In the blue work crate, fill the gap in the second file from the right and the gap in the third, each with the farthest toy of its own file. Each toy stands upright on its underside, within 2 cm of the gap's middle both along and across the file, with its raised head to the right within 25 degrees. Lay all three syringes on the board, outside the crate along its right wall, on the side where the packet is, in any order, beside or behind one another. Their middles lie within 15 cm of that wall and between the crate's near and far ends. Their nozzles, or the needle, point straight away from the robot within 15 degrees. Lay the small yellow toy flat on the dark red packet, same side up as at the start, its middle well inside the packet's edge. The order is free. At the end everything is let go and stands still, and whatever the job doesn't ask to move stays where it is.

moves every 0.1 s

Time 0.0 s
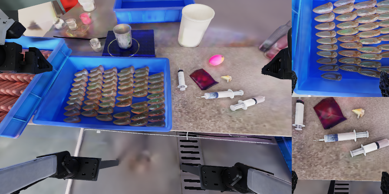C562 R589563301503587549600499496094 L413566312503589545600499495094

L504503504500503501460
L508506507500506501460
L517513516500512503460
L526518524500518505473
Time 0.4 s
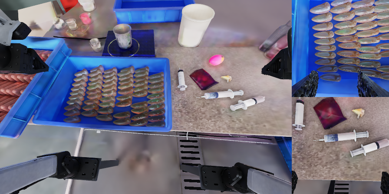C562 R589563301503587549600499496094 L416568314505590544599500489039

L522515521500516505482
L521514523501517506495
L522514525502519506500
L520512522502517506500
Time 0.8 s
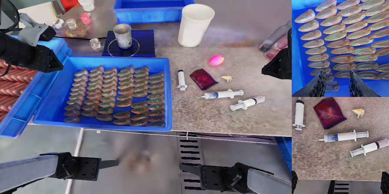C562 R589563301503587549600499496094 L424573320510591541596502472028

L521516524502518507500
L523517525502520507500
L520514521502518506500
L522516524502519507500
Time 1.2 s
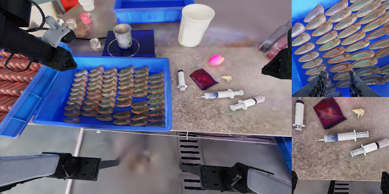C562 R589563301503587549600499496094 L430579326513591539590506457028

L524517525502521507500
L522514521502518506500
L523515523502519506500
L525513526503521507500
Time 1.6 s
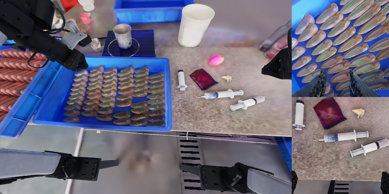C562 R589563301503587549600499496094 L437585332515592535581509442028

L522509523503518506500
L525509526504520506500
L526507528505521506500
L523503525505518505500
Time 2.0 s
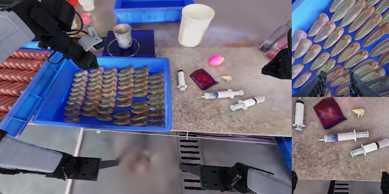C562 R589563301503587549600499496094 L444591338517594531569512428028

L525507526504520505500
L526510526504522505500
L523506523504519504500
L527510523503520505500
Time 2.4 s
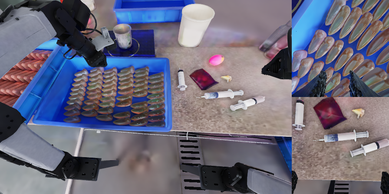C562 R589563301503587549600499496094 L451596345518594529555515418028

L530511524502522505500
L526507521503519504500
L527512519501521505500
L528514518500522505500
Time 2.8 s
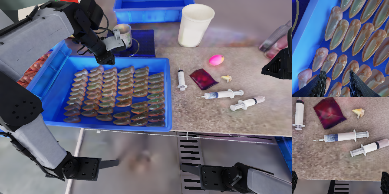C562 R589563301503587549600499496094 L458600352519594528540519410028

L525510517500519504500
L526517513498521505500
L524520509497522506500
L522517508497520505500
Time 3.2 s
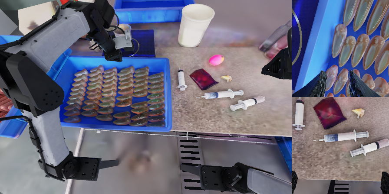C562 R589563301503587549600499496094 L465605360519594527523522405028

L520519504497519504500
L517518500497517504500
L515515500498515503500
L515514500498513502500
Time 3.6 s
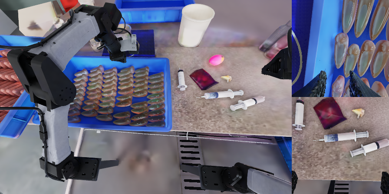C562 R589563301503587549600499496094 L469610363519595524509523403028

L514512499498512502500
L512510498498510501500
L511509497498509501500
L511509496498509501500
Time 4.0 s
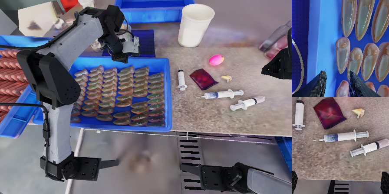C562 R589563301503587549600499496094 L470612364519595524503524403028

L512510498499509501500
L513511499499509500500
L512509499499508500500
L510506499499506499500
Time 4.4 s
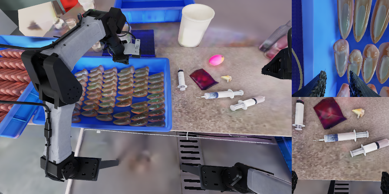C562 R589563301503587549600499496094 L471614364519596522498523403028

L510503499500505499500
L510501499500504499500
L510501499500504499500
L509502498499504499500
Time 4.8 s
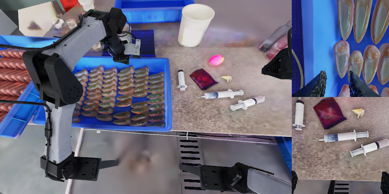C562 R589563301503587549600499496094 L472614365519595523497524403028

L508502498499504499500
L505503498498503499500
L502503497
L500502497
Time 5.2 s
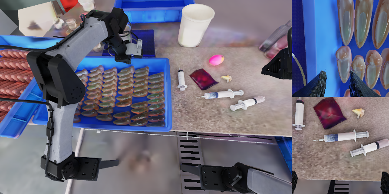C562 R589563301503587549600499496094 L474615365521595523494525403028

L499501496
L499500497
L499500498
hold
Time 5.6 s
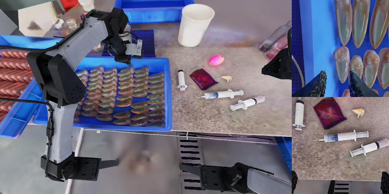C562 R589563301503587549600499496094 L474615365521595522494523403028

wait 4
L500502501
L501503502
L503508504
L505511506500500499500
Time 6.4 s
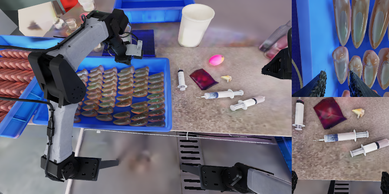C562 R589563301503587549600499496094 L474616365521596520494522403028

L506519507
L507522508500500499500
L508520509
L507521508500500499500
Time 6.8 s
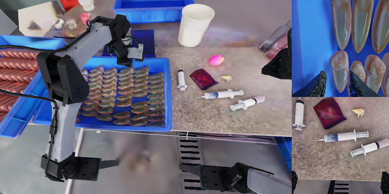C562 R589563301503587549600499496094 L475622366521596518494520402028

L507518507
L506515507
L506509507
L506508507502500499500
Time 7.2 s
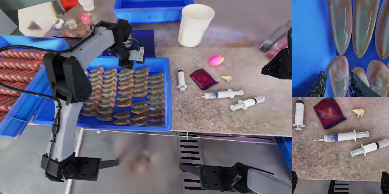C562 R589563301503587549600499496094 L476627367520596517493519402028

L505509505
L505512504
L505510504500499499500
L504506505
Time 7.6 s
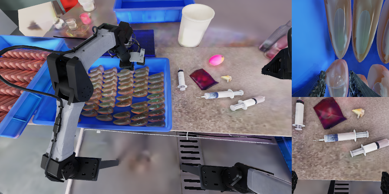C562 R589563301503587549600499496094 L476630367520597516493518402028

L504504505
L503501504
L503499504
L503499504
L503499504
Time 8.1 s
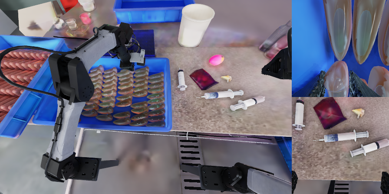C562 R589563301503587549600499496094 L476631367520597516493517402028

L503499504
L503499503
L502500502
hold
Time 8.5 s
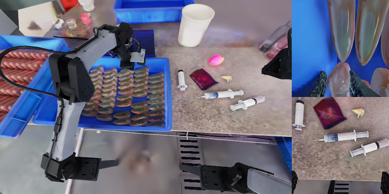C562 R589563301503587549600499496094 L477630368521596517493519402028

hold
hold
L500500500501500500484
L500500500501500500484
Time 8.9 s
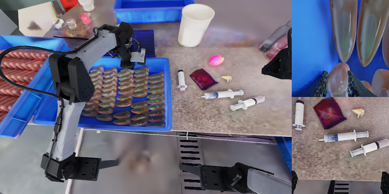C562 R589563301503587549600499496094 L477630368521596517494519402024

L500500499500500500489
L499500499500500500490
L499492499501501500490
L500485499503501500490
L500465498506501498490
L500446498509501497490
L500426497512501495490
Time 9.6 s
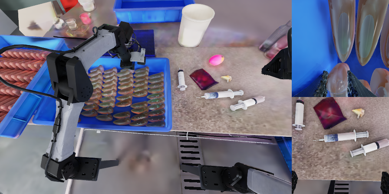C562 R589563301503587549600499496094 L477628368522596519494521402023

L500410496516500494490
L499424495513500495490
L499441482506500497490
L499460470500500500490
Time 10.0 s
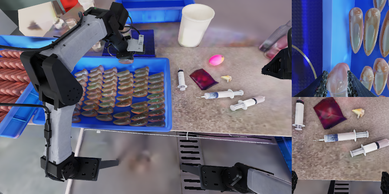C562 R589563301503587549600499496094 L478609367527592530495532405023

L498475469496500502490
L496479459493500503490
L494477455492499504490
L492478450491498505490
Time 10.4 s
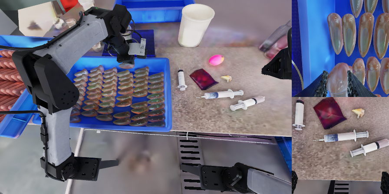C562 R589563301503587549600499496094 L480609357525594522493524403023

L492476448494498504490
L492478447496498504490
L490480454498498503490
L492479460502498502490
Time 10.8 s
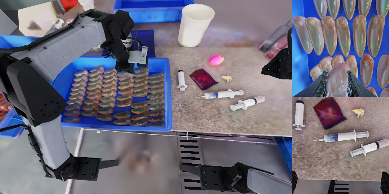C562 R589563301503587549600499496094 L480607341522597513492516402023

L492480461504497501490
L493482458505497501490
L494480459506497501490
L495481461507497501490
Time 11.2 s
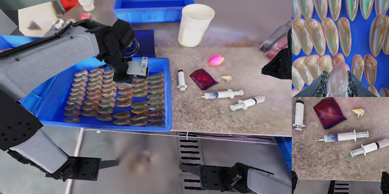C562 R589563301503587549600499496094 L480607325522597512491514401023

L494483462506497501490
L493485474506497501490
L492490478506496501490
L492495481506496501490
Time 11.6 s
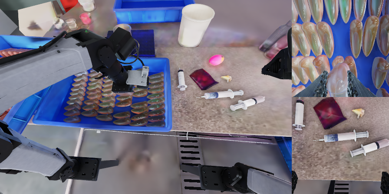C562 R589563301503587549600499496094 L481606314522597513492515401023

L492498479505497502490
L493495483505497501490
L494492489506497500490
L493491494506497500490
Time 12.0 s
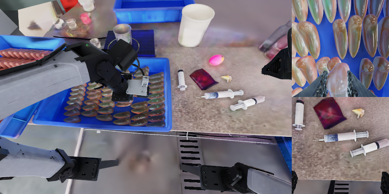C562 R589563301503587549600499496094 L481609307522597512492514401023

L493492496506497501490
L493494498506497501490
L492495498506498501490
L492495498505498501490
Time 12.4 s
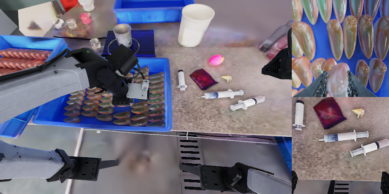C562 R589563301503587549600499496094 L481611305522597512492514401023

L493494499506498501490
L493493500506498501490
L493492501506498501490
L493489503505498501490
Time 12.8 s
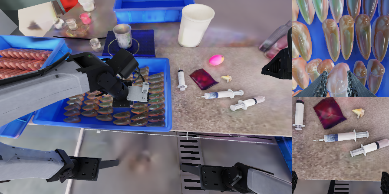C562 R589563301503587549600499496094 L481613303522597512493514401023

L493488504506498501490
L493488503505498501490
L492488503505498501490
L493490502504499501490
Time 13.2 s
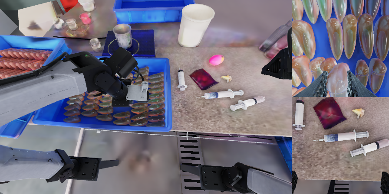C562 R589563301503587549600499496094 L480611304522596516494518402023

L494494501503499501490
L496499500
L497502499
L498502498
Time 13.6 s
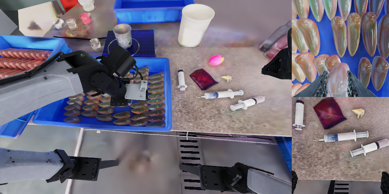C562 R589563301503587549600499496094 L479609305522596519494520402023

L498502498
L499502498
L499502498
L499501498
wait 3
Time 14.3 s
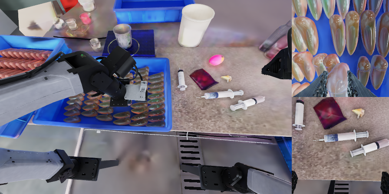C562 R589563301503587549600499496094 L479610304521596518494520402023

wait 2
L500506501500502500490
L499512501
L497525502500504500490
L498531505501505499490
L501523508502505498490
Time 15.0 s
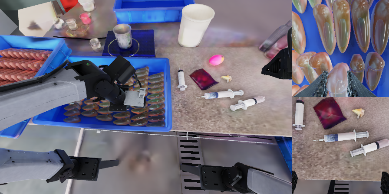C562 R589563301503587549600499496094 L476618301518597514492516402023

L503520511503505497490
L504519513503504496490
L502523511502503497490
L503518509502503497490
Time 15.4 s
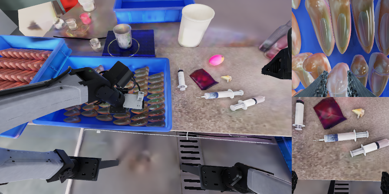C562 R589563301503587549600499496094 L475623302518597516491518402023

L504516509502503497490
L504515509501503497490
L503515509501503498490
L503515508500503498490
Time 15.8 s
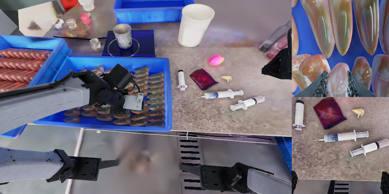C562 R589563301503587549600499496094 L474626303519597517491519402023

L503515507500503498490
L502515506500502498490
L502515506500502498490
L503513506500502498490
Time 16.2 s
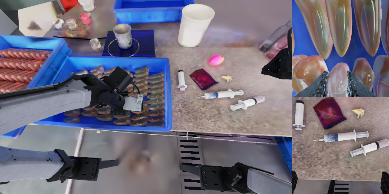C562 R589563301503587549600499496094 L474628303519597517491519402023

L503510507500503498490
L503508506500503498490
L503507506500503498490
L503507505499502498490
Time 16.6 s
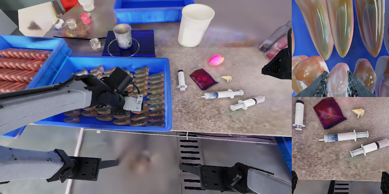C562 R589563301503587549600499496094 L474629303519597518491520402023

L504507505499502498490
L503506503
L504503502
L503501500
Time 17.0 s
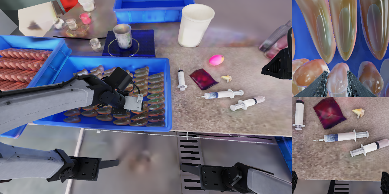C562 R589563301503587549600499496094 L475631305521596517490519402023

hold
hold
hold
L499501499500500501514
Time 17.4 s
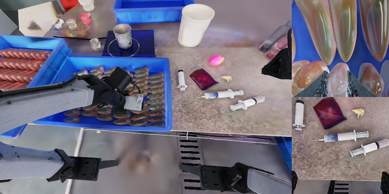C562 R589563301503587549600499496094 L475631305522596517489519402024

L499500499500500501507
L499494499
L498487498
L499471500500500500508
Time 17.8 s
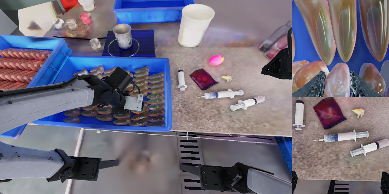C562 R589563301503587549600499496094 L475631304521596516489519402031

L500455504500500499508
L506448519502500496505
L509450529503500494500
L508462528502500495500
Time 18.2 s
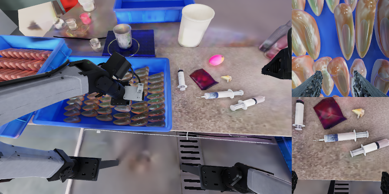C562 R589563301503587549600499496094 L477618312525595519491522403037

L509478529499501497500
L511491531498502498500
L512494536498502497500
L509492526499502497500
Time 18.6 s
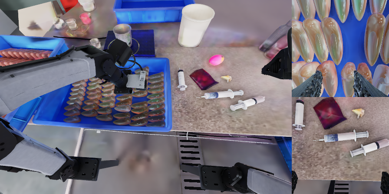C562 R589563301503587549600499496094 L480617323528594517492520402037

L511489527500502496500
L513489530501502496500
L516490539501502495500
L511493529501501496500
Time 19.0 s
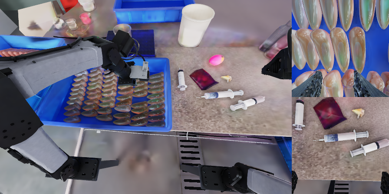C562 R589563301503587549600499496094 L484616334532593518492522403037

L510493528500501496500
L512492530500501496500
L516490540501501495500
L515492542500501495490
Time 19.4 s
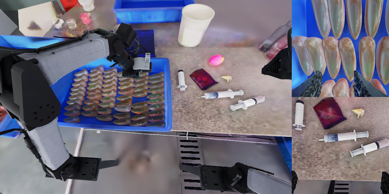C562 R589563301503587549600499496094 L488616346536591520493524403035

L513494536499501495490
L512495530499502496494
L507495515498502498500
L506495511498502498500
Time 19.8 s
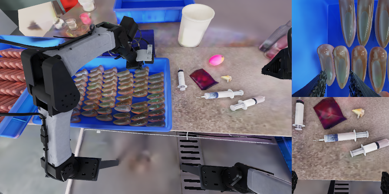C562 R589563301503587549600499496094 L492616356539590520493525403028

L505496510
L506496513499501498500
L504498512
L503498508498500498500
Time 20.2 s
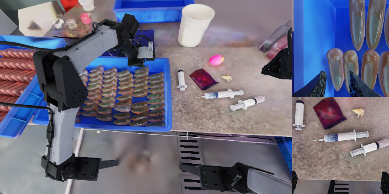C562 R589563301503587549600499496094 L493616361541589520493525403028

L503497505
L502497504
L503498505499500499500
L503499506500500498500
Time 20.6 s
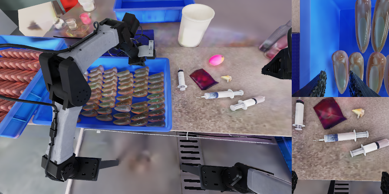C562 R589563301503587549600499496094 L494617363542588520493525403028

L503500506
L502498504
L502497504
L502496502
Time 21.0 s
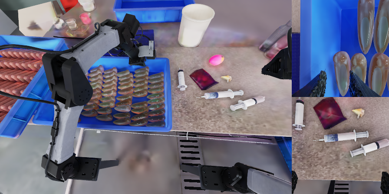C562 R589563301503587549600499496094 L494618364543588520494525403028

L502495501
L501495501
L501496501
L501496501
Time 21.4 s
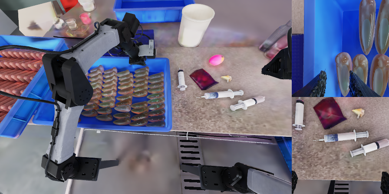C562 R589563301503587549600499496094 L495617365543588520494525403028

hold
hold
L499502498
hold
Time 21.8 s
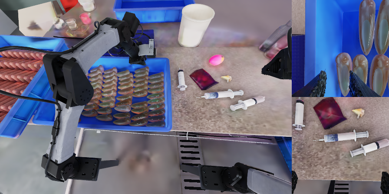C562 R589563301503587549600499496094 L495616364544588520494525403028

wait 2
L500502500
L501504500500499501500
L504513501
L506521503500498503500
L506521503500498503500
L506523505500498503500
L506521506501498502500
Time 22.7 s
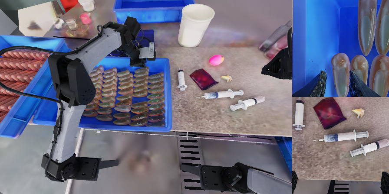C562 R589563301503587549600499496094 L495622365542589517493522403028

L507517507502498502500
L507515507502498502500
L507514506502498502500
L508512507503498501500
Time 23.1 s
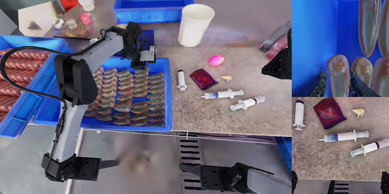C562 R589563301503587549600499496094 L495627365542590516493520402028

L508505507504498501500
L508504506504498501500
L508507505503498502500
L508509504502498502500
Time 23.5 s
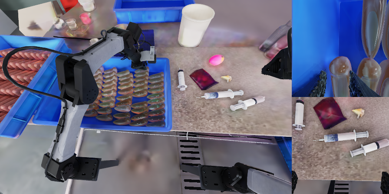C562 R589563301503587549600499496094 L496628366542589516494521402028

L507508504502498502500
L507504504503498502500
L508498505504498501500
L508496505504498501500
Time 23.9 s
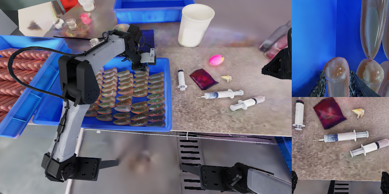C562 R589563301503587549600499496094 L496631366541590515494519402028

L508496505504499501500
L508496505504499501500
L507497504504499501500
L504499503503499501500
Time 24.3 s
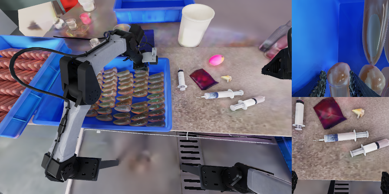C562 R589563301503587549600499496094 L498630366541589518494522403028

L500500503
L497501503
L497501503
L497500503
L497501503
L498500503
L498501502
hold
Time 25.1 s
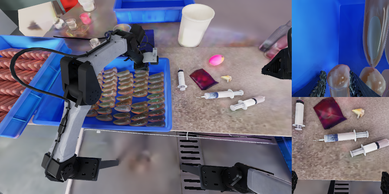C562 R589563301503587549600499496094 L498630366541590518494522403028

L499500500500500500484
L500500498500500500484
L500500497500500500488
L499500497500500500489
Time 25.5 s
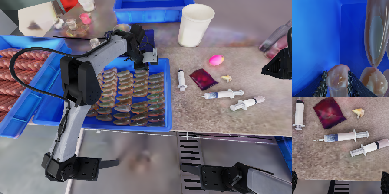C562 R589563301503587549600499496094 L498630367541589519494523403024

L499493497500500500489
L499487497501500499490
L499468497503500498490
L499450496506500496490
L499430495509500494490
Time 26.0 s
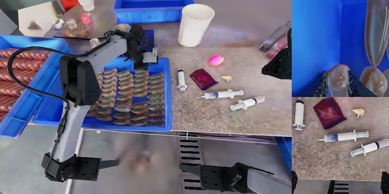C562 R589563301503587549600499496094 L498629366540589520495524403024

L500411494512500492490
L501420495511500492490
L501432483506499495490
L500449471500498498490
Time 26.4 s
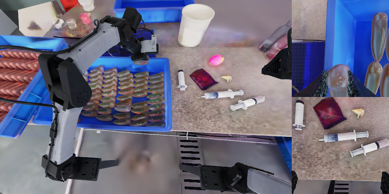C562 R589563301503587549600499496094 L498610367545584530498535406024

L501467455493498502490
L502474443490498504490
L503477442489498504490
L501477441491497503490
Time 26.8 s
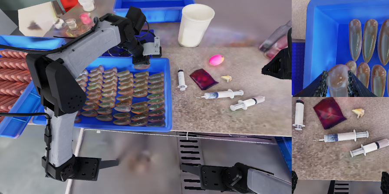C562 R589563301503587549600499496094 L500608355541588525499528404024

L498478442494496502490
L496479449495496501490
L500476453499496499490
L503475456502495497490
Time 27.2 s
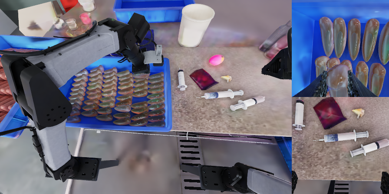C562 R589563301503587549600499496094 L499608340536591520501521402024

L502479453502495497490
L504481457503496497490
L505483466503496496490
L503487473503496496490
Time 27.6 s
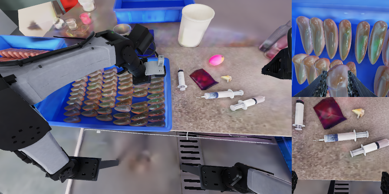C562 R589563301503587549600499496094 L500609328535591521504521402024

L502489478502496496490
L501488480502497497490
L502484484503498496490
L502484486503499496490
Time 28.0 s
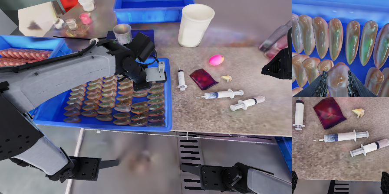C562 R589563301503587549600499496094 L500611323534591522507521402024

L501485488503499496490
L501487488502499497490
L501488488502500497490
L501489487502500497490
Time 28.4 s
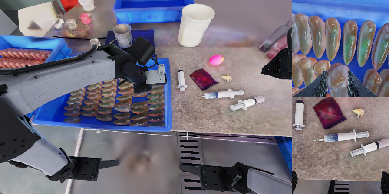C562 R589563301503587549600499496094 L500613322534591523509521403024

L501487488502500497490
L501483490502501497490
L501481493502501497490
L501480493502501497490
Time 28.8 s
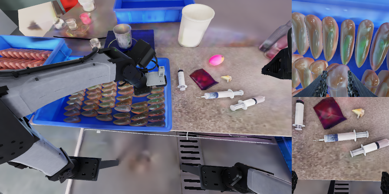C562 R589563301503587549600499496094 L500614321534591524509522403024

L500480493502501497490
L500481493502501497490
L500483493
L499491493
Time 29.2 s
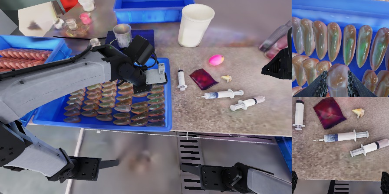C562 R589563301503587549600499496094 L501608321537589527510525404024

L498501494
L498506496497500502490
L497506497497500502490
L498505498
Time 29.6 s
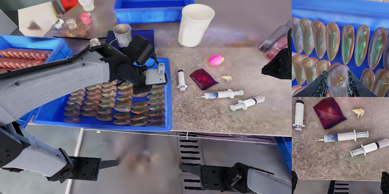C562 R589563301503587549600499496094 L500608320537589526510524403024

L499504499
L500503500
L501503500
L501503501
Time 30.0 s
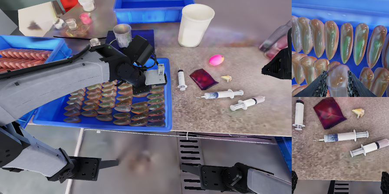C562 R589563301503587549600499496094 L500609319536590525509524403024

L501502501
L501502501
L501502501
L501502501
L501502501
L501502501
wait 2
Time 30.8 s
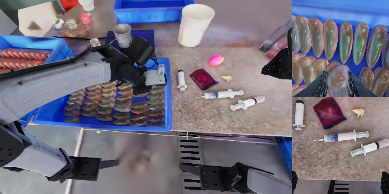C562 R589563301503587549600499496094 L500610319536590525509523403024

L501498501
L501498501
L502504501
L502510500
L500523501
L499534501
L499531500
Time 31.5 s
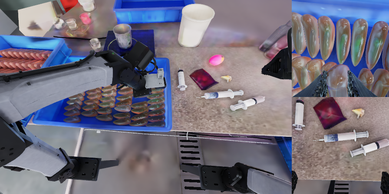C562 R589563301503587549600499496094 L499616318535591523509522403024

L499528501
L500521504503501497490
L499520504503501497490
L498515504503501498490
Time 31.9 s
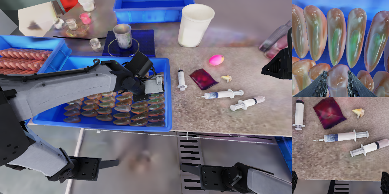C562 R589563301503587549600499496094 L499623318535591523509521403024

L499513506503501498490
L498512505502501498490
L497514504
L496515502
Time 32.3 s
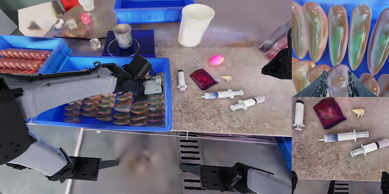C562 R589563301503587549600499496094 L498625319536590524510522403024

L497514502
L497513501
L497513502
L496511501
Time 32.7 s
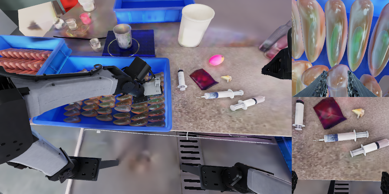C562 R589563301503587549600499496094 L498628319536590524511521403024

L497509502
L497506501
L498505501
L497505501
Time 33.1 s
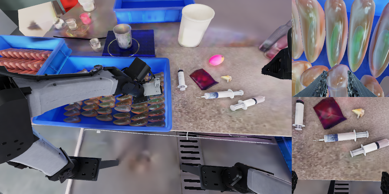C562 R589563301503587549600499496094 L498629319537590524510522403024

L497505501
L497504500
L499502501
hold
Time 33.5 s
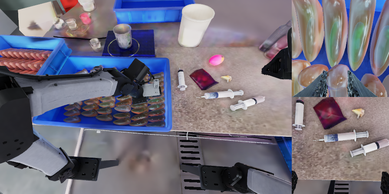C562 R589563301503587549600499496094 L497630319537590524509523403024

hold
hold
hold
R500504502499497499460 L500500499500500501514
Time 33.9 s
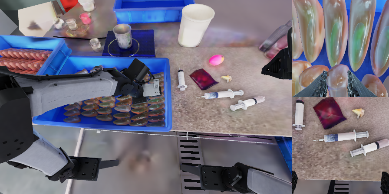C562 R589563301503587549600499496085 L497630319537590525509523403025

R501508503499493499460 L500500499500500501506
R502517508497486497472 L499494499
R502527512496479497491 L499488498
R502530516496475497495 L497473497
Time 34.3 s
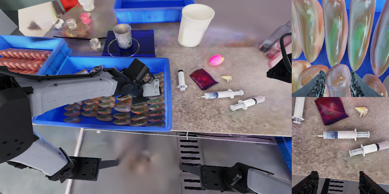C562 R590568302500589546600496507047 L497630319537590524508522403030

R502529517497474497500 L495458496
R500522516499477497500 L497450498
R500520514500478498500 L492440499503500498500
R500520514500478498500 L486438498503500498500
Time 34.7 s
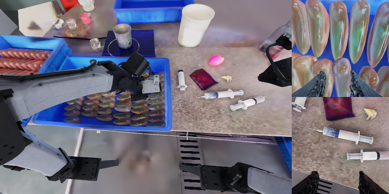C562 R591575305494591542596493528046 L496621318536590524508522403030

R501522513499479499500 L480442496
R500524513498478499500 L474446495
R500524513498478499500 L468450492
R500524512498478499500 L464453491
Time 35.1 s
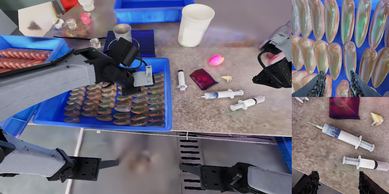C562 R592581308490592537588491546046 L488610319536590525510523403030

R500524512498479499500 L461457490500501500540
R500525511498479499500 L459460489501502499540
R499525510497479499500 L458464488501502499540
R499525509497479499500 L457469486501503499525
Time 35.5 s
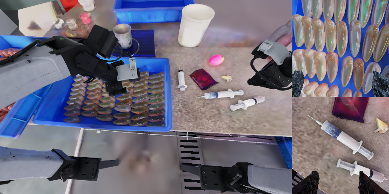C562 R593587312486594532578490562046 L475601319536590526512524404084

R499526509497479500500 L456475484500503500516
R499526509497479500500 L455481482499504500500
R498520506498484501500 L469488482498504500500
R498519506497484501500 L470489480497504500500
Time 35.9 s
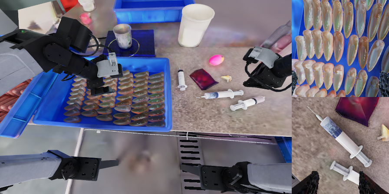C562 R595593314484595527566490575046 L462596319536589528512525404093

R498520506497483500500 L468488480498504500500
R498524507496481500500 L460485480498504500500
R497518506497485501500 L470486481499503500500
R498516506498484500500 L472486480499504500500
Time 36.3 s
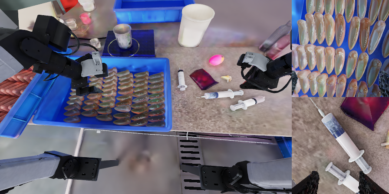C562 R595599316482596521554492584046 L450594318536589527513524404093

R499516507498483499500 L471485480498505499500
R500519509497481499500 L464483481499504499500
R500525512496477498500 L467482482499504499500
R501527513496474497500 L476478483501505499500
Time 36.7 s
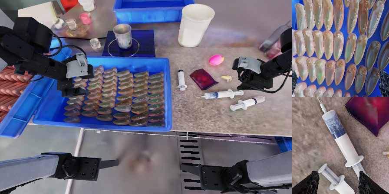C562 R596605319480597515539494592046 L438593316535590525513522403093

R501529513496471496500 L489479485502505499500
R501527511496472496500 L497482486501504499500
R501520508496477496500 L503484486501504498500
R500517506497480497500 L504484488501503498500
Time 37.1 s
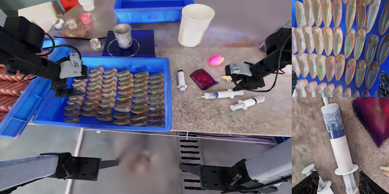C562 R597613323482598507517496599046 L436593315536590524510522403093

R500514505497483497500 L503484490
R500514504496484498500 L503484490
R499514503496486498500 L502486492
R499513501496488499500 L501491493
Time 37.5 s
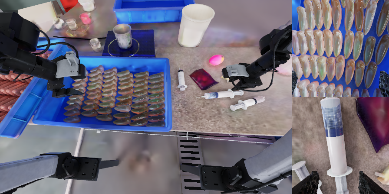C562 R598617325484599504504497600046 L437589313538589526509524403093

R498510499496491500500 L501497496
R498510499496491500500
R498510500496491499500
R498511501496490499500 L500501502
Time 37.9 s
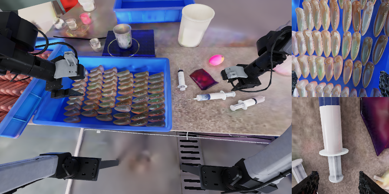C562 R598619326485599502497497600046 L437588312538589525509523403093

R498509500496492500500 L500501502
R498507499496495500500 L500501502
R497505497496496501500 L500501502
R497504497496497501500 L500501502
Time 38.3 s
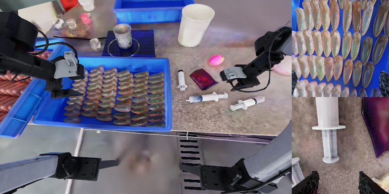C562 R599620326486599501493498600046 L437588312538589525509523403093

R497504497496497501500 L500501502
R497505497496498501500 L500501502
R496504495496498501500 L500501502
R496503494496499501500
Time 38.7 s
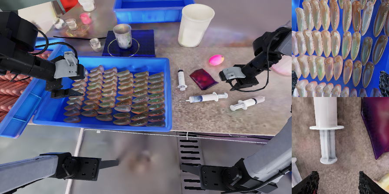C562 R598621327486599500491498600046 L437588312538589525509523403093

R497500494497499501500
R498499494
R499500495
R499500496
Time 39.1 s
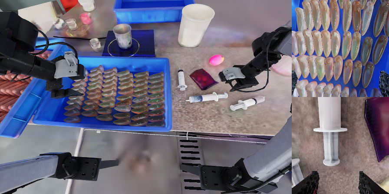C562 R598621326485599498490500600046 L437588312538589524509523403093

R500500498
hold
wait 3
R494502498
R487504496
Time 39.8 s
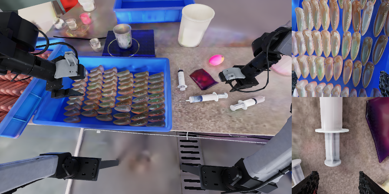C562 R597621326485599497490501599046 L437588312538589524509523403093

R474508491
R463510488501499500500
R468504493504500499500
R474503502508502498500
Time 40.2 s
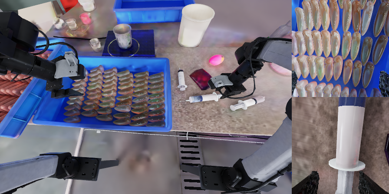C562 R586627319484598488485509598046 L437588312538589524509523403093

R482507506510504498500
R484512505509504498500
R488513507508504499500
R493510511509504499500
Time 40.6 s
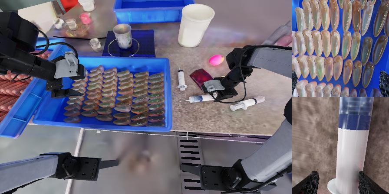C562 R581633318485598490485508599046 L437588312538589524509523403093

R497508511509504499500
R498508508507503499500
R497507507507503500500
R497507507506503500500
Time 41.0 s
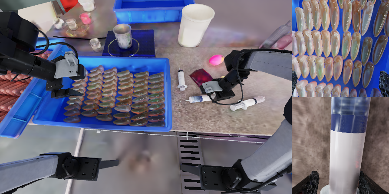C562 R581636319485599492486506599046 L437588312538589524509523403093

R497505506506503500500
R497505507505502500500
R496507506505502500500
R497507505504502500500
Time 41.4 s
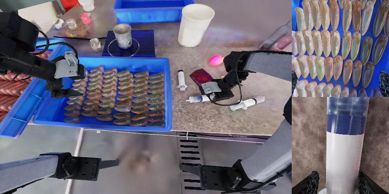C562 R581637319486599494486504599046 L437588312538589524509523403093

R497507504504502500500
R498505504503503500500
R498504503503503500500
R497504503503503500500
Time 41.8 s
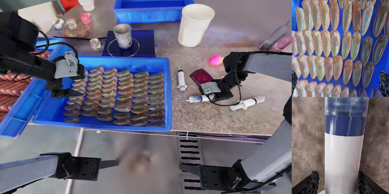C562 R581638320486599495486503599046 L437588312538589524509523403093

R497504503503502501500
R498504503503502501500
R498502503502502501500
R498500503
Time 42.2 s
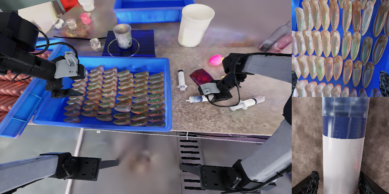C562 R581639320486599496487502599046 L437588312538589524509523403093

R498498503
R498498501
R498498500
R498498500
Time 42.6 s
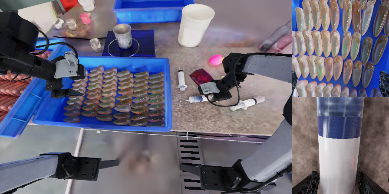C562 R581639320485599497488502599046 L437588312538589524509523403093

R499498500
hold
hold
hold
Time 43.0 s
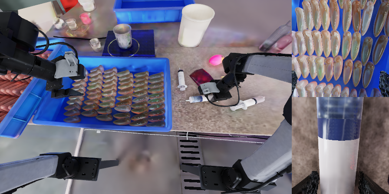C562 R580639320485599497488501599046 L437588312538589524509523403093

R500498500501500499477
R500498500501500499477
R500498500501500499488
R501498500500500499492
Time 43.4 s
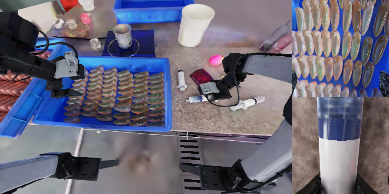C562 R580639320485599497488501599032 L437588312538589524509523403093

R501491500500500499492
R501483500501500499492
R501472500500504499490
R501461499500509499490
R501459498500516499490
R502462497500522499490
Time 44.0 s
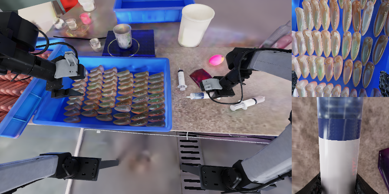C562 R580631320485599500497499600032 L437588312538589524509523403093

R501469491499526500490
R501473489498528500490
R498479486498529500490
R495485481497530500490
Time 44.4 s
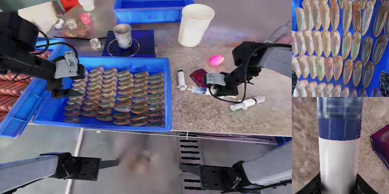C562 R579623318486599506523498597032 L437588312538589524509523403093

R490491478496530501490
R488494481497530500490
R486496486498530500490
R486497491500531499490
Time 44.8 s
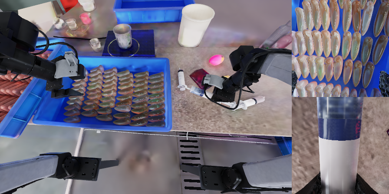C562 R574622311485599505548503588032 L437588312538589524509523403093

R487497496501531498490
R487497500502532498490
R488497502503532497490
R488498503504532497490
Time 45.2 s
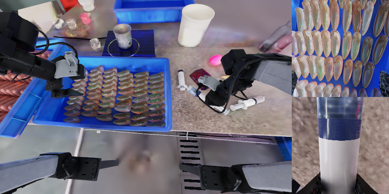C562 R567622306488599506570505572032 L437588312538589524509523403093

R488499504504532497490
R488500505504533497490
R488500506505533497490
R488501506505533497490
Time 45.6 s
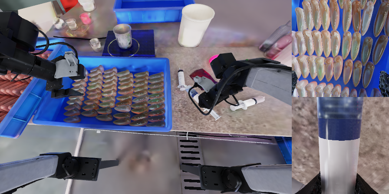C562 R560624304491599507587504550032 L437588312538589524509523403093

R488502507505533497490
R489502509505533497490
R491505509506533497490
R492508509506533497490
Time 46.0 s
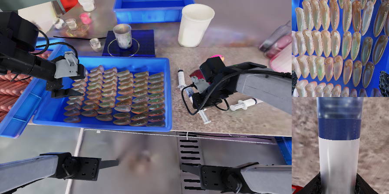C562 R554626302495599509597503523032 L437588312538589524509523403093

R495514510505531497490
R497517512505529497490
R501520514505521497490
R504523513504514496490
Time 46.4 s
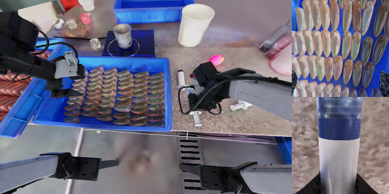C562 R552630301497599511600503500032 L437588313538589524509523403093

R505523512504508496490
R505519513504505496490
R504516513504504496490
R504512514504503496490
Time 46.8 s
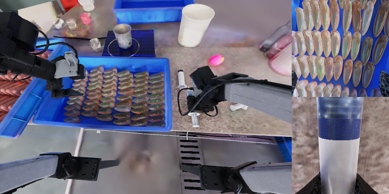C562 R552634302498599512600503495032 L437588313538589524509523403093

R505513512503502496490
R505514511503501496490
R505516510502501496490
R506514509502501496490
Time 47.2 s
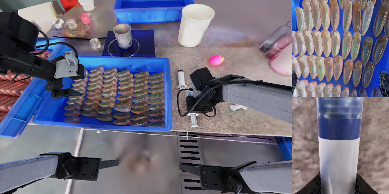C562 R551636302498599512600503495032 L437588313538589524509523403093

R505511509502501496490
R505508510503501496490
R505507510503501496490
R505507509502501496490
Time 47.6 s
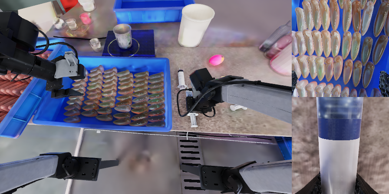C562 R551637303498599513600503495032 L437588313538589524509523403093

R506507508502501496490
R505506507502501496490
R503502506502501497490
R502501504
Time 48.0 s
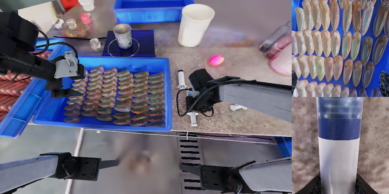C562 R553639304502599514600499494032 L437588313538589524509523403093

hold
hold
hold
hold
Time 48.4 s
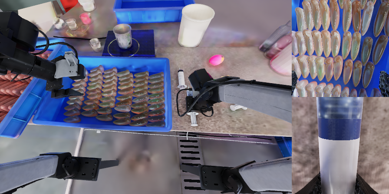C562 R553639304502599515600499494032 L437588313538589524509523403093

R499499500500500501515
R499499500500500501515
R500492500500500501511
R499485500
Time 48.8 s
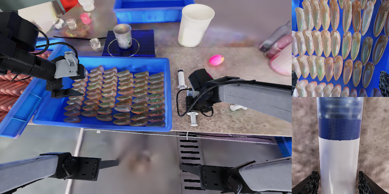C562 R553639304502599515600499494046 L437588313538589524509523403093

R501468502500502500514
R502452504501505500514
R511445509502512500507
R521445509502518499500
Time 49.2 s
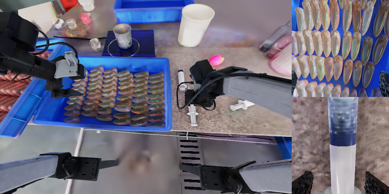C562 R552629309502598518599500489059 L437588313538589524509523403093

R532458511500523498500
R540470513499525497500
R534481508498520497500
R533491509497519497500
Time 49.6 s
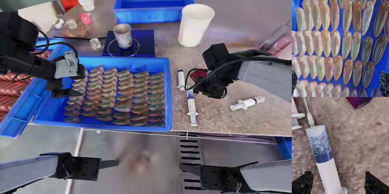C562 R561619316507598521594500467059 L437588313538589524509523403093

R534497512497519497500
R531498511497517498500
R534496515499519498500
R535495518500520498500
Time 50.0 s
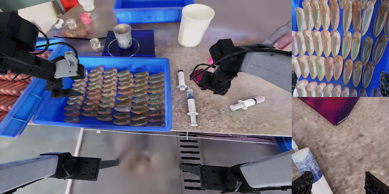C562 R570620322512597519587498451059 L437588313538589524509523403093

R530495515499517498500
R533497516499518498500
R534497516499519498500
R531497513499517498500
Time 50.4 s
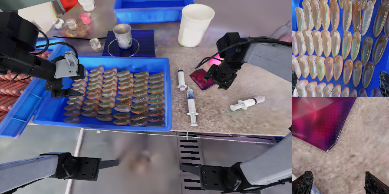C562 R578620331517597519577499436059 L437588313538589524509523403093

R534497514499519497500
R535497515498520498500
R531497513498518498500
R534498513498519498500
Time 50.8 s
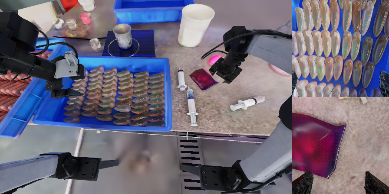C562 R587620339522596518564500423059 L437588313538589524509523403093

R535498512498521498500
R531497510498518498500
R534499510498519498500
R533499507497519498500
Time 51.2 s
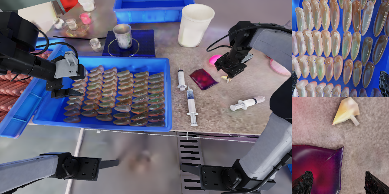C562 R596619346526595516550501413059 L437588313538589524509523403093

R531499508497518498500
R528502505496517499500
R524503499495515499500
R521503497495513499500
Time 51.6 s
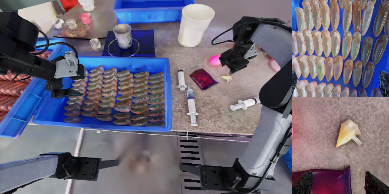C562 R602620353529595514536503407059 L437588313538589524509523403093

R519503494495511499500
R517502494495509499500
R515502493496508499500
R514503492496507499500
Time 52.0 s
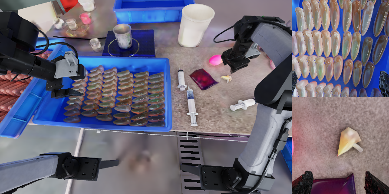C562 R605620355530594512529503404059 L437588313538589524509523403093

R513505491495507500500
R514506493496507500500
R514506494496507499500
R512504491495505499500
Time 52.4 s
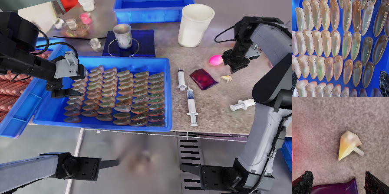C562 R607622356531594511524503403059 L437588313538589524509523403093

R510502490495504499500
R508501489495503500500
R508501489496502500500
R508501489496502500500
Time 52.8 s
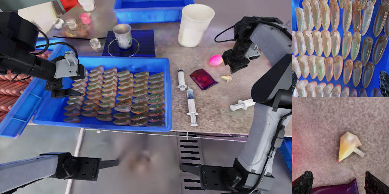C562 R607622356531594511523503403059 L437588313538589524509523403093

R508501489496502500500
R507501490496502500500
R504501492497501500500
R501500496
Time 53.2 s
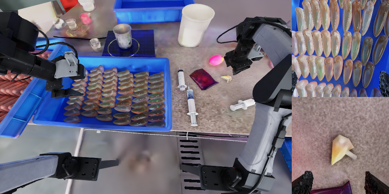C562 R610622354531595507521500402059 L437588313538589524509523403093

hold
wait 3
R502506501
R505512501500501500500
R509522501
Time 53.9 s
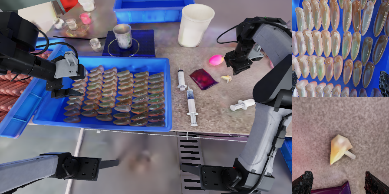C562 R610623353531595506521499402059 L437588313538589524509523403093

R513531501500502500500
R515534502500503499500
R513527505
R510523507
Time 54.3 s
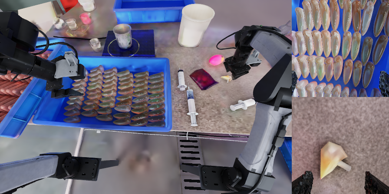C562 R613630352531595502519496402059 L437588313538589524509523403093

R508519507503501499500
R508518507
R508518506
R508518505
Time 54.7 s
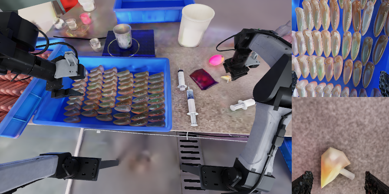C562 R614634352532595503518497402059 L437588313538589524509523403093

R507517504
R506516504
R505517503
R505514503
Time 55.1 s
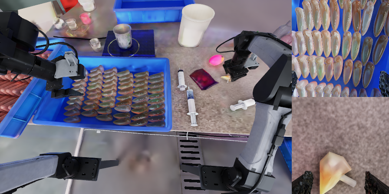C562 R615636353532595503517498401059 L437588313538589524509523403093

R504512503
R504510504
R503509503
R503509503
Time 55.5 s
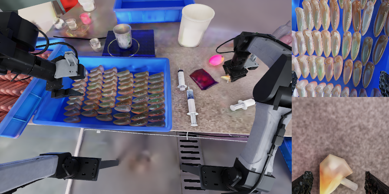C562 R616637353532595504517498401059 L437588313538589524509523403093

R502508502
R502505502
R501502502
hold
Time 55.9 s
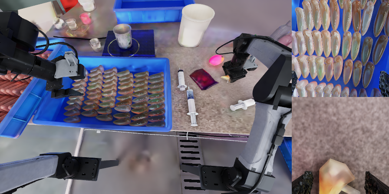C562 R617639353532595504517499402059 L437588313538589524509523403093

hold
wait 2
R499503499
R499506499
R499505499500500501470
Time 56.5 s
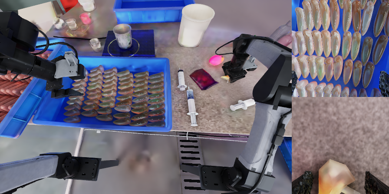C562 R617640353532595504518499402052 L437588313538589524509523403093

R499503500500500501470
R499501500500500501484
R499501499500500501491
R499493499500500501491
R498485499500500501491
R492466500
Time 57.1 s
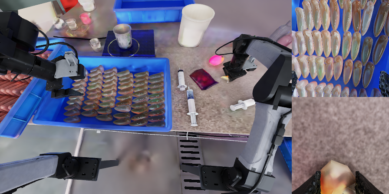C562 R617640353532595504518499402039 L437588313538589524509523403093

R485448500
R472446501
R460454497
R449462493
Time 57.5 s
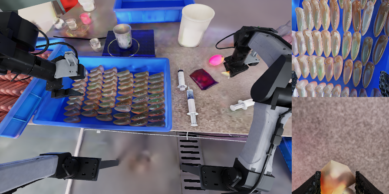C562 R611632355532595504519498402039 L437588313538589524509523403093

R445464494
R448464496502503499490
R451464496504504499490
R465464497505504499490
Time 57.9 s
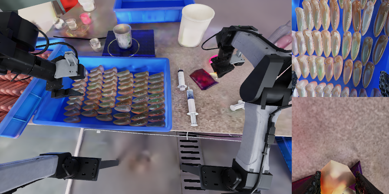C562 R595632354531595501521495402039 L437588313538589524509523403093

R467471497505504499490
R468477496505504498490
R466482495504504498490
R471481496504503499490
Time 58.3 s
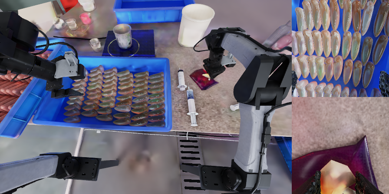C562 R585633353531595501520494402039 L437588313538589524509523403093

R479484500506503499490
R489489500506504499490
R493492500506504499490
R494489504507503499490
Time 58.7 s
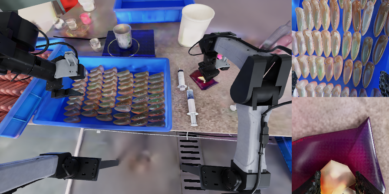C562 R582637352531595499519493402039 L437588313538589524509523403093

R494486506508502499490
R493488506507502499490
R493491505506502499490
R493493505505502500490
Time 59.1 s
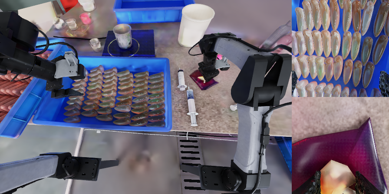C562 R582638352532595501518494402039 L437588313538589524509523403093

R493496504505501500490
R493497503505501501490
R493497503504501501490
R493497503504501501490
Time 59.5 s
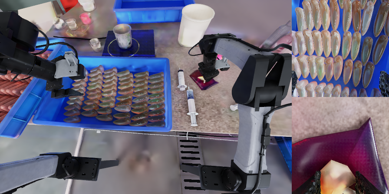C562 R582638352533594502518496402039 L437588313538589524509523403093

R493497503503501501490
R493497503503501501490
R493497503503501501490
R493497503503501501490
R493497503503501501490
R493497503503501501490
R493497503503501501522
R493497503503501501522
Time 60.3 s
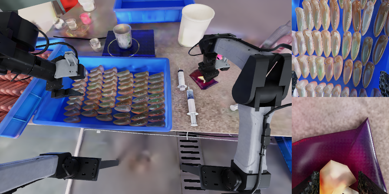C562 R582637352533594502518496402052 L437588313538589524509523403093

R493489502503501502515
R493482501502501502500
R500466495502500505487
R507450489503499507487
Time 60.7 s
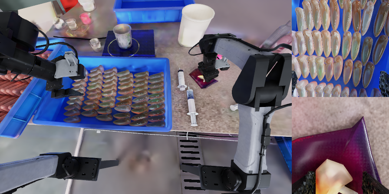C562 R582637353532595503518497402050 L437588313538589524509523403093

R516446480503498508493
R527444472503497509500
R530451468503496509500
R530464470503495509500
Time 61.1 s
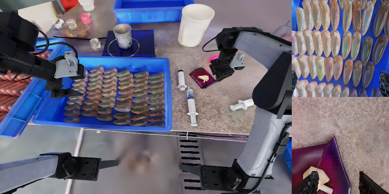C562 R592627344525597503518498402047 L437588313538589524509523403093

R527474473504494509500
R526478476505493509500
R516478487506494506500
R517476489508494506500
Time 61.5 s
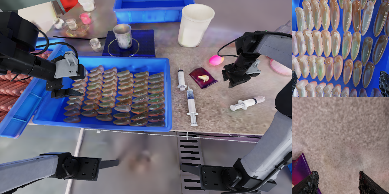C562 R602627335518598501520497402047 L437588313538589524509523403093

R519476487508493506500
R524477480508493508500
R520476487508495506500
R521477487508495506500
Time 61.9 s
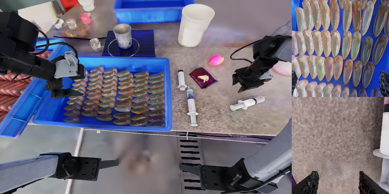C562 R610626327512599502521500402047 L437588313538589524509523403093

R520478486508493506500
R523479480508493507500
R519478486507495505500
R518477488508494504500
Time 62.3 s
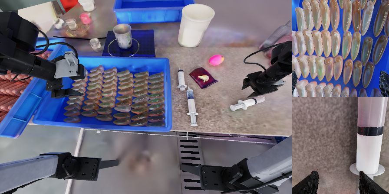C562 R619626320506600504523502403047 L437588313538589524509523403093

R513478490508493504500
R512478489507493505500
R513478489507495504500
R511478491507496503500
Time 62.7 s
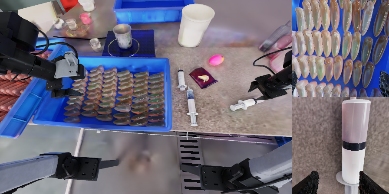C562 R625626316502600506526505404047 L437588313538589524509523403093

R504478494506496503500
R501478496506496503500
R500478496505496502500
R501478495505497502500
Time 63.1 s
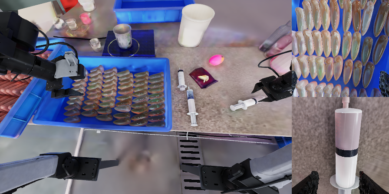C562 R628626315501600507528506404047 L437588313538589524509523403093

R501478494505497502500
R501478494504498503500
R500478494504498503500
R497478496504498502500
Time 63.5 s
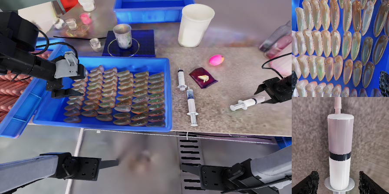C562 R630626313499600507529507404047 L437588313538589524509523403093

R495478499504498502500
R494478500504498502500
R494478500504499502500
R494478500504499501500
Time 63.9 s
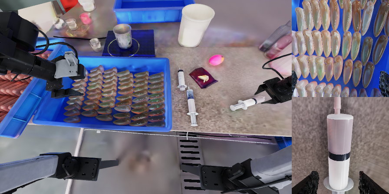C562 R630626313499600508530508405047 L437588313538589524509523403093

R494478500504499501500
R496479500504499501500
R498484501503500500500
R500491502
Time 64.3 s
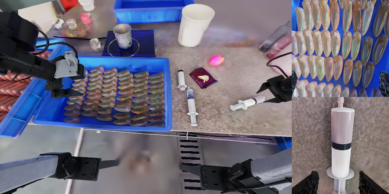C562 R629621312498599511530511405047 L437588313538589524509523403093

R501497502
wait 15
R501508501
R501514501
R501526502
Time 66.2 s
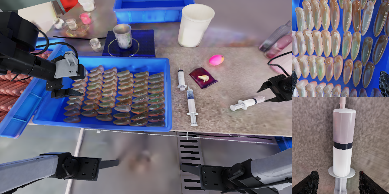C562 R629620313498599512530512405047 L437588313538589524509523403093

R500535501
R499541499
R499537499
R499534500
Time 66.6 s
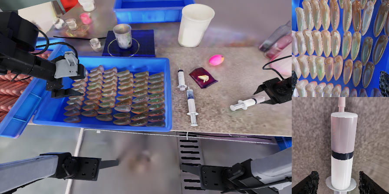C562 R630627313499599512530512405047 L437588313538589524509523403093

R499531500
R498530499
R497529498498501502500
R496528497497501502500
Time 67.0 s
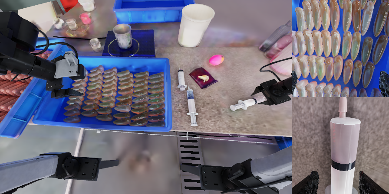C562 R630630314500599513530513405047 L437588313538589524509523403093

R496527497497501502500
R495527497497501502500
R495528496497501502500
R494525495497500503500
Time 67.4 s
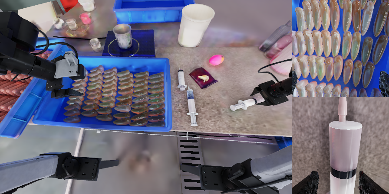C562 R631633314500599513529513405047 L437588313538589524509523403093

R495522495497500503500
R495520495497500502500
R494519495497500502500
R494518495497500502500
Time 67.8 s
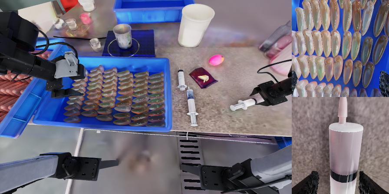C562 R631634315500599513529513405047 L437588313538589524509523403093

R494518494497500503500
R495516494497500503500
R497510497
R498503499
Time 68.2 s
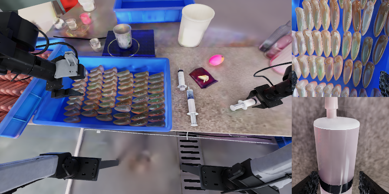C562 R630638313498599510529510405047 L437588313538589524509523403093

hold
hold
hold
R499499500500500500477
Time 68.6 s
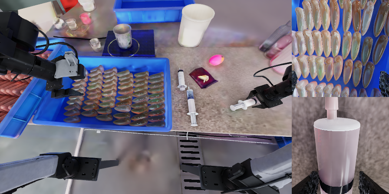C562 R630638313498599510529511405041 L437588313538589524509523403093

R499498500500500500477
R499498500500500500488
R499498500500500500493
R500491500500500500493
R500483501501500500493
R499464501
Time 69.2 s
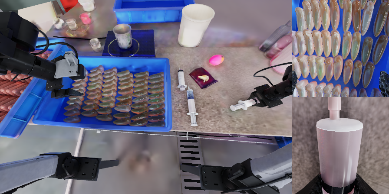C562 R629638313497599510529510405032 L437588313538589524509523403093

R499445501501498500490
R491428502501492499490
R482417501502486498490
R467428496501482499490
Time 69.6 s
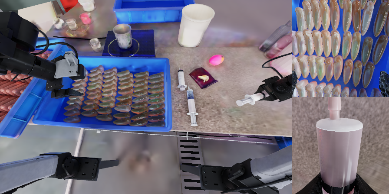C562 R628623315498599512534512407031 L437588313538589524509523403093

R456444492500480500490
R452458489498480501490
R451470489498481501490
R450477489498482501490
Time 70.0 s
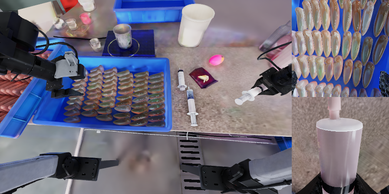C562 R615613315496599511550511414031 L437588313538589524509523403093

R449481488499482501490
R463484489499486501490
R464486489500487500490
R462487490500486500490
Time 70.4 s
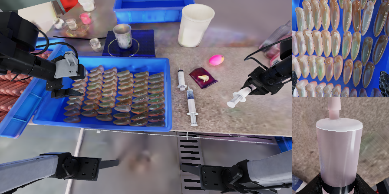C562 R602611314494599509561511422031 L437588313538589524509523403093

R454488490500484500490
R464487493502486499490
R465488492502487499490
R464488492502487499490
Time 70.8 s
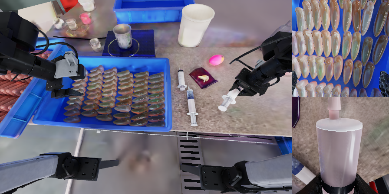C562 R590611312492599507571510431031 L437588313538589524509523403093

R459489494502485499490
R466489496502488499490
R468489495502489499490
R467489494502488500490
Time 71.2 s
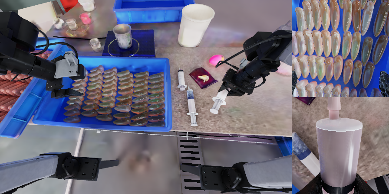C562 R578611312491599505581510442031 L437588313538589524509523403093

R460489494502487500490
R467489494503489500490
R467490494503490500490
R466491494503490500490
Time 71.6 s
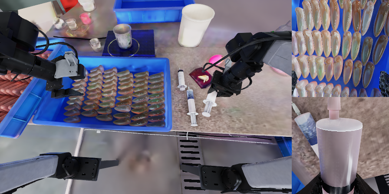C562 R566611311490599504588510453031 L437588313538589524509523403093

R460491496503488500490
R468492498503490500490
R469496499503490500490
R468500501503490500490
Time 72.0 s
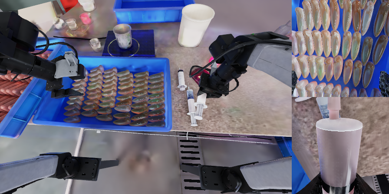C562 R555611309490599502593510465031 L437588313538589524509523403093

R461505502503488500490
R469505502503490500490
R475516504502490500490
R477524504502489500490
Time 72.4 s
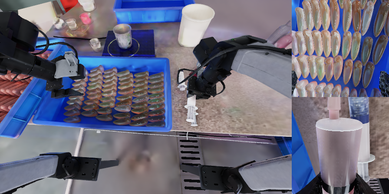C562 R544614308489599503596511476031 L437588313538589524509523403093

R474532503501487500490
R475538502501485500490
R482537505502487500490
R489533507503489501490
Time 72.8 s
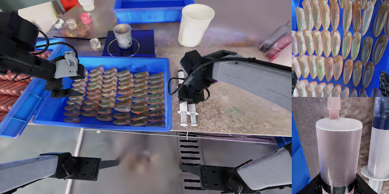C562 R538625307490599500599510487031 L437588313538589524509523403093

R492522508503491501490
R493517507503493501490
R494515506503495501490
R496517503502496501490
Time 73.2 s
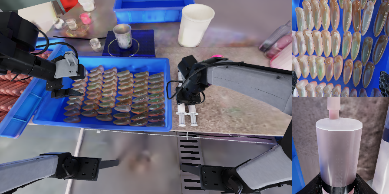C562 R538631308489599501599511490031 L437588313538589524509523403093

R496516502501496501490
R496514503501496501490
R496510503501496501490
R496509503501496500490
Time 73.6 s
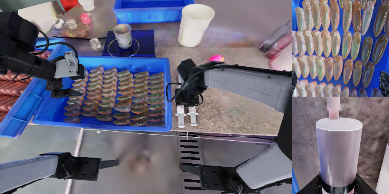C562 R538635308489599501599511490031 L437588313538589524509523403093

R497510502501496500490
R497511501501496500490
R498510500500497500490
R497507501500497500490
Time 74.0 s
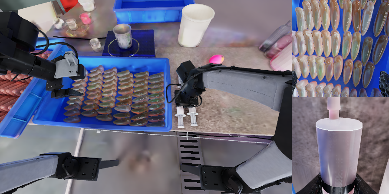C562 R538637308489599501599511491031 L437588313538589524509523403093

R497504501501497500490
R497503501501497500490
R498503500500497500490
R498502500500497500490
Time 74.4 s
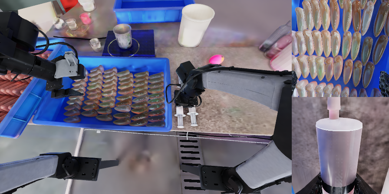C562 R537638308489599502599511491031 L437588313538589524509523403093

R498502500500497500490
R498501500
hold
hold
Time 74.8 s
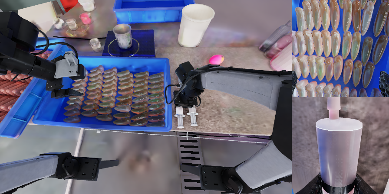C562 R537638308489599501599511494032 L437588313538589524509523403093

hold
hold
R500499501500500500516
R500499501500500500516
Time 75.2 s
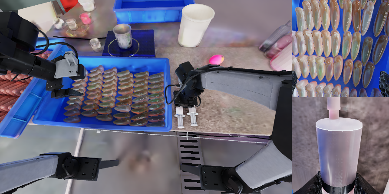C562 R537638308489599501599511494040 L437588313538589524509523403093

R500492501500500500511
R500484501
R501464501
R502444499
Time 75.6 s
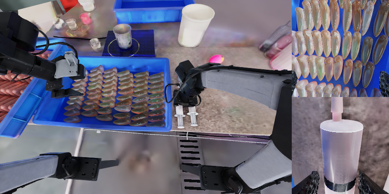C562 R536636309489599501599511494046 L437588313538589524509523403093

R508428491
R516418482
R526418471
R534424465
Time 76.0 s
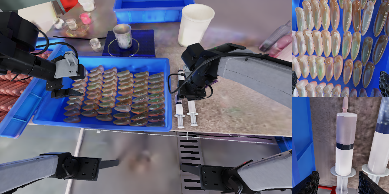C562 R538615308488599505599513496046 L437588313538589524509523403093

R544432471497501498540
R548437479496501498540
R542448487497500499529
R534459488497499499509
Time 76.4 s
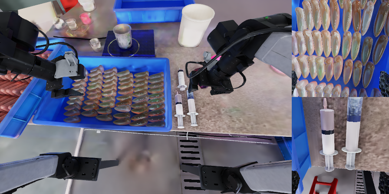C562 R551598307488599505599512493092 L437588313538589524509523403093

R521474484496498499505
R512483484497498499500
R507488486
R506489489
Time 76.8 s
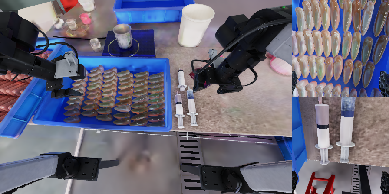C562 R553596305489599502599511495094 L437588313538589524509523403093

R505489491
R505489492
R505489494
R504490496
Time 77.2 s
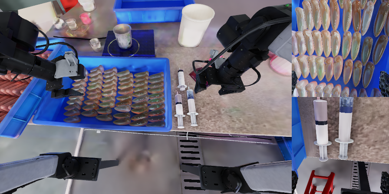C562 R554595304489599501599511495094 L437588313538589524509523403093

R502493497
R501496498
hold
hold
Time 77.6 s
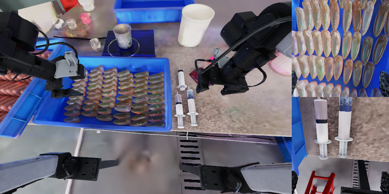C562 R555593303489599502599511495094 L437588313538589524509523403093

R500501502
hold
hold
hold
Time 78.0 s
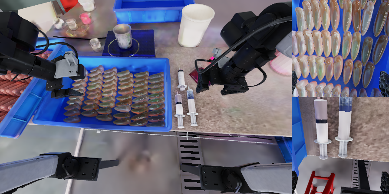C562 R555593303489599502599511495094 L437588313538589524509523403093

hold
hold
hold
hold
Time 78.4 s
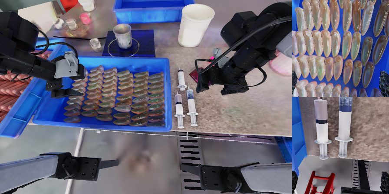C562 R555593303489599502599511495094 L437588313538589524509523403093

hold
hold
hold
hold
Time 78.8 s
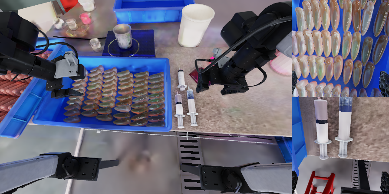C562 R555593303489599502599511495094 L437588313538589524509523403093

hold
hold
hold
hold
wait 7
done
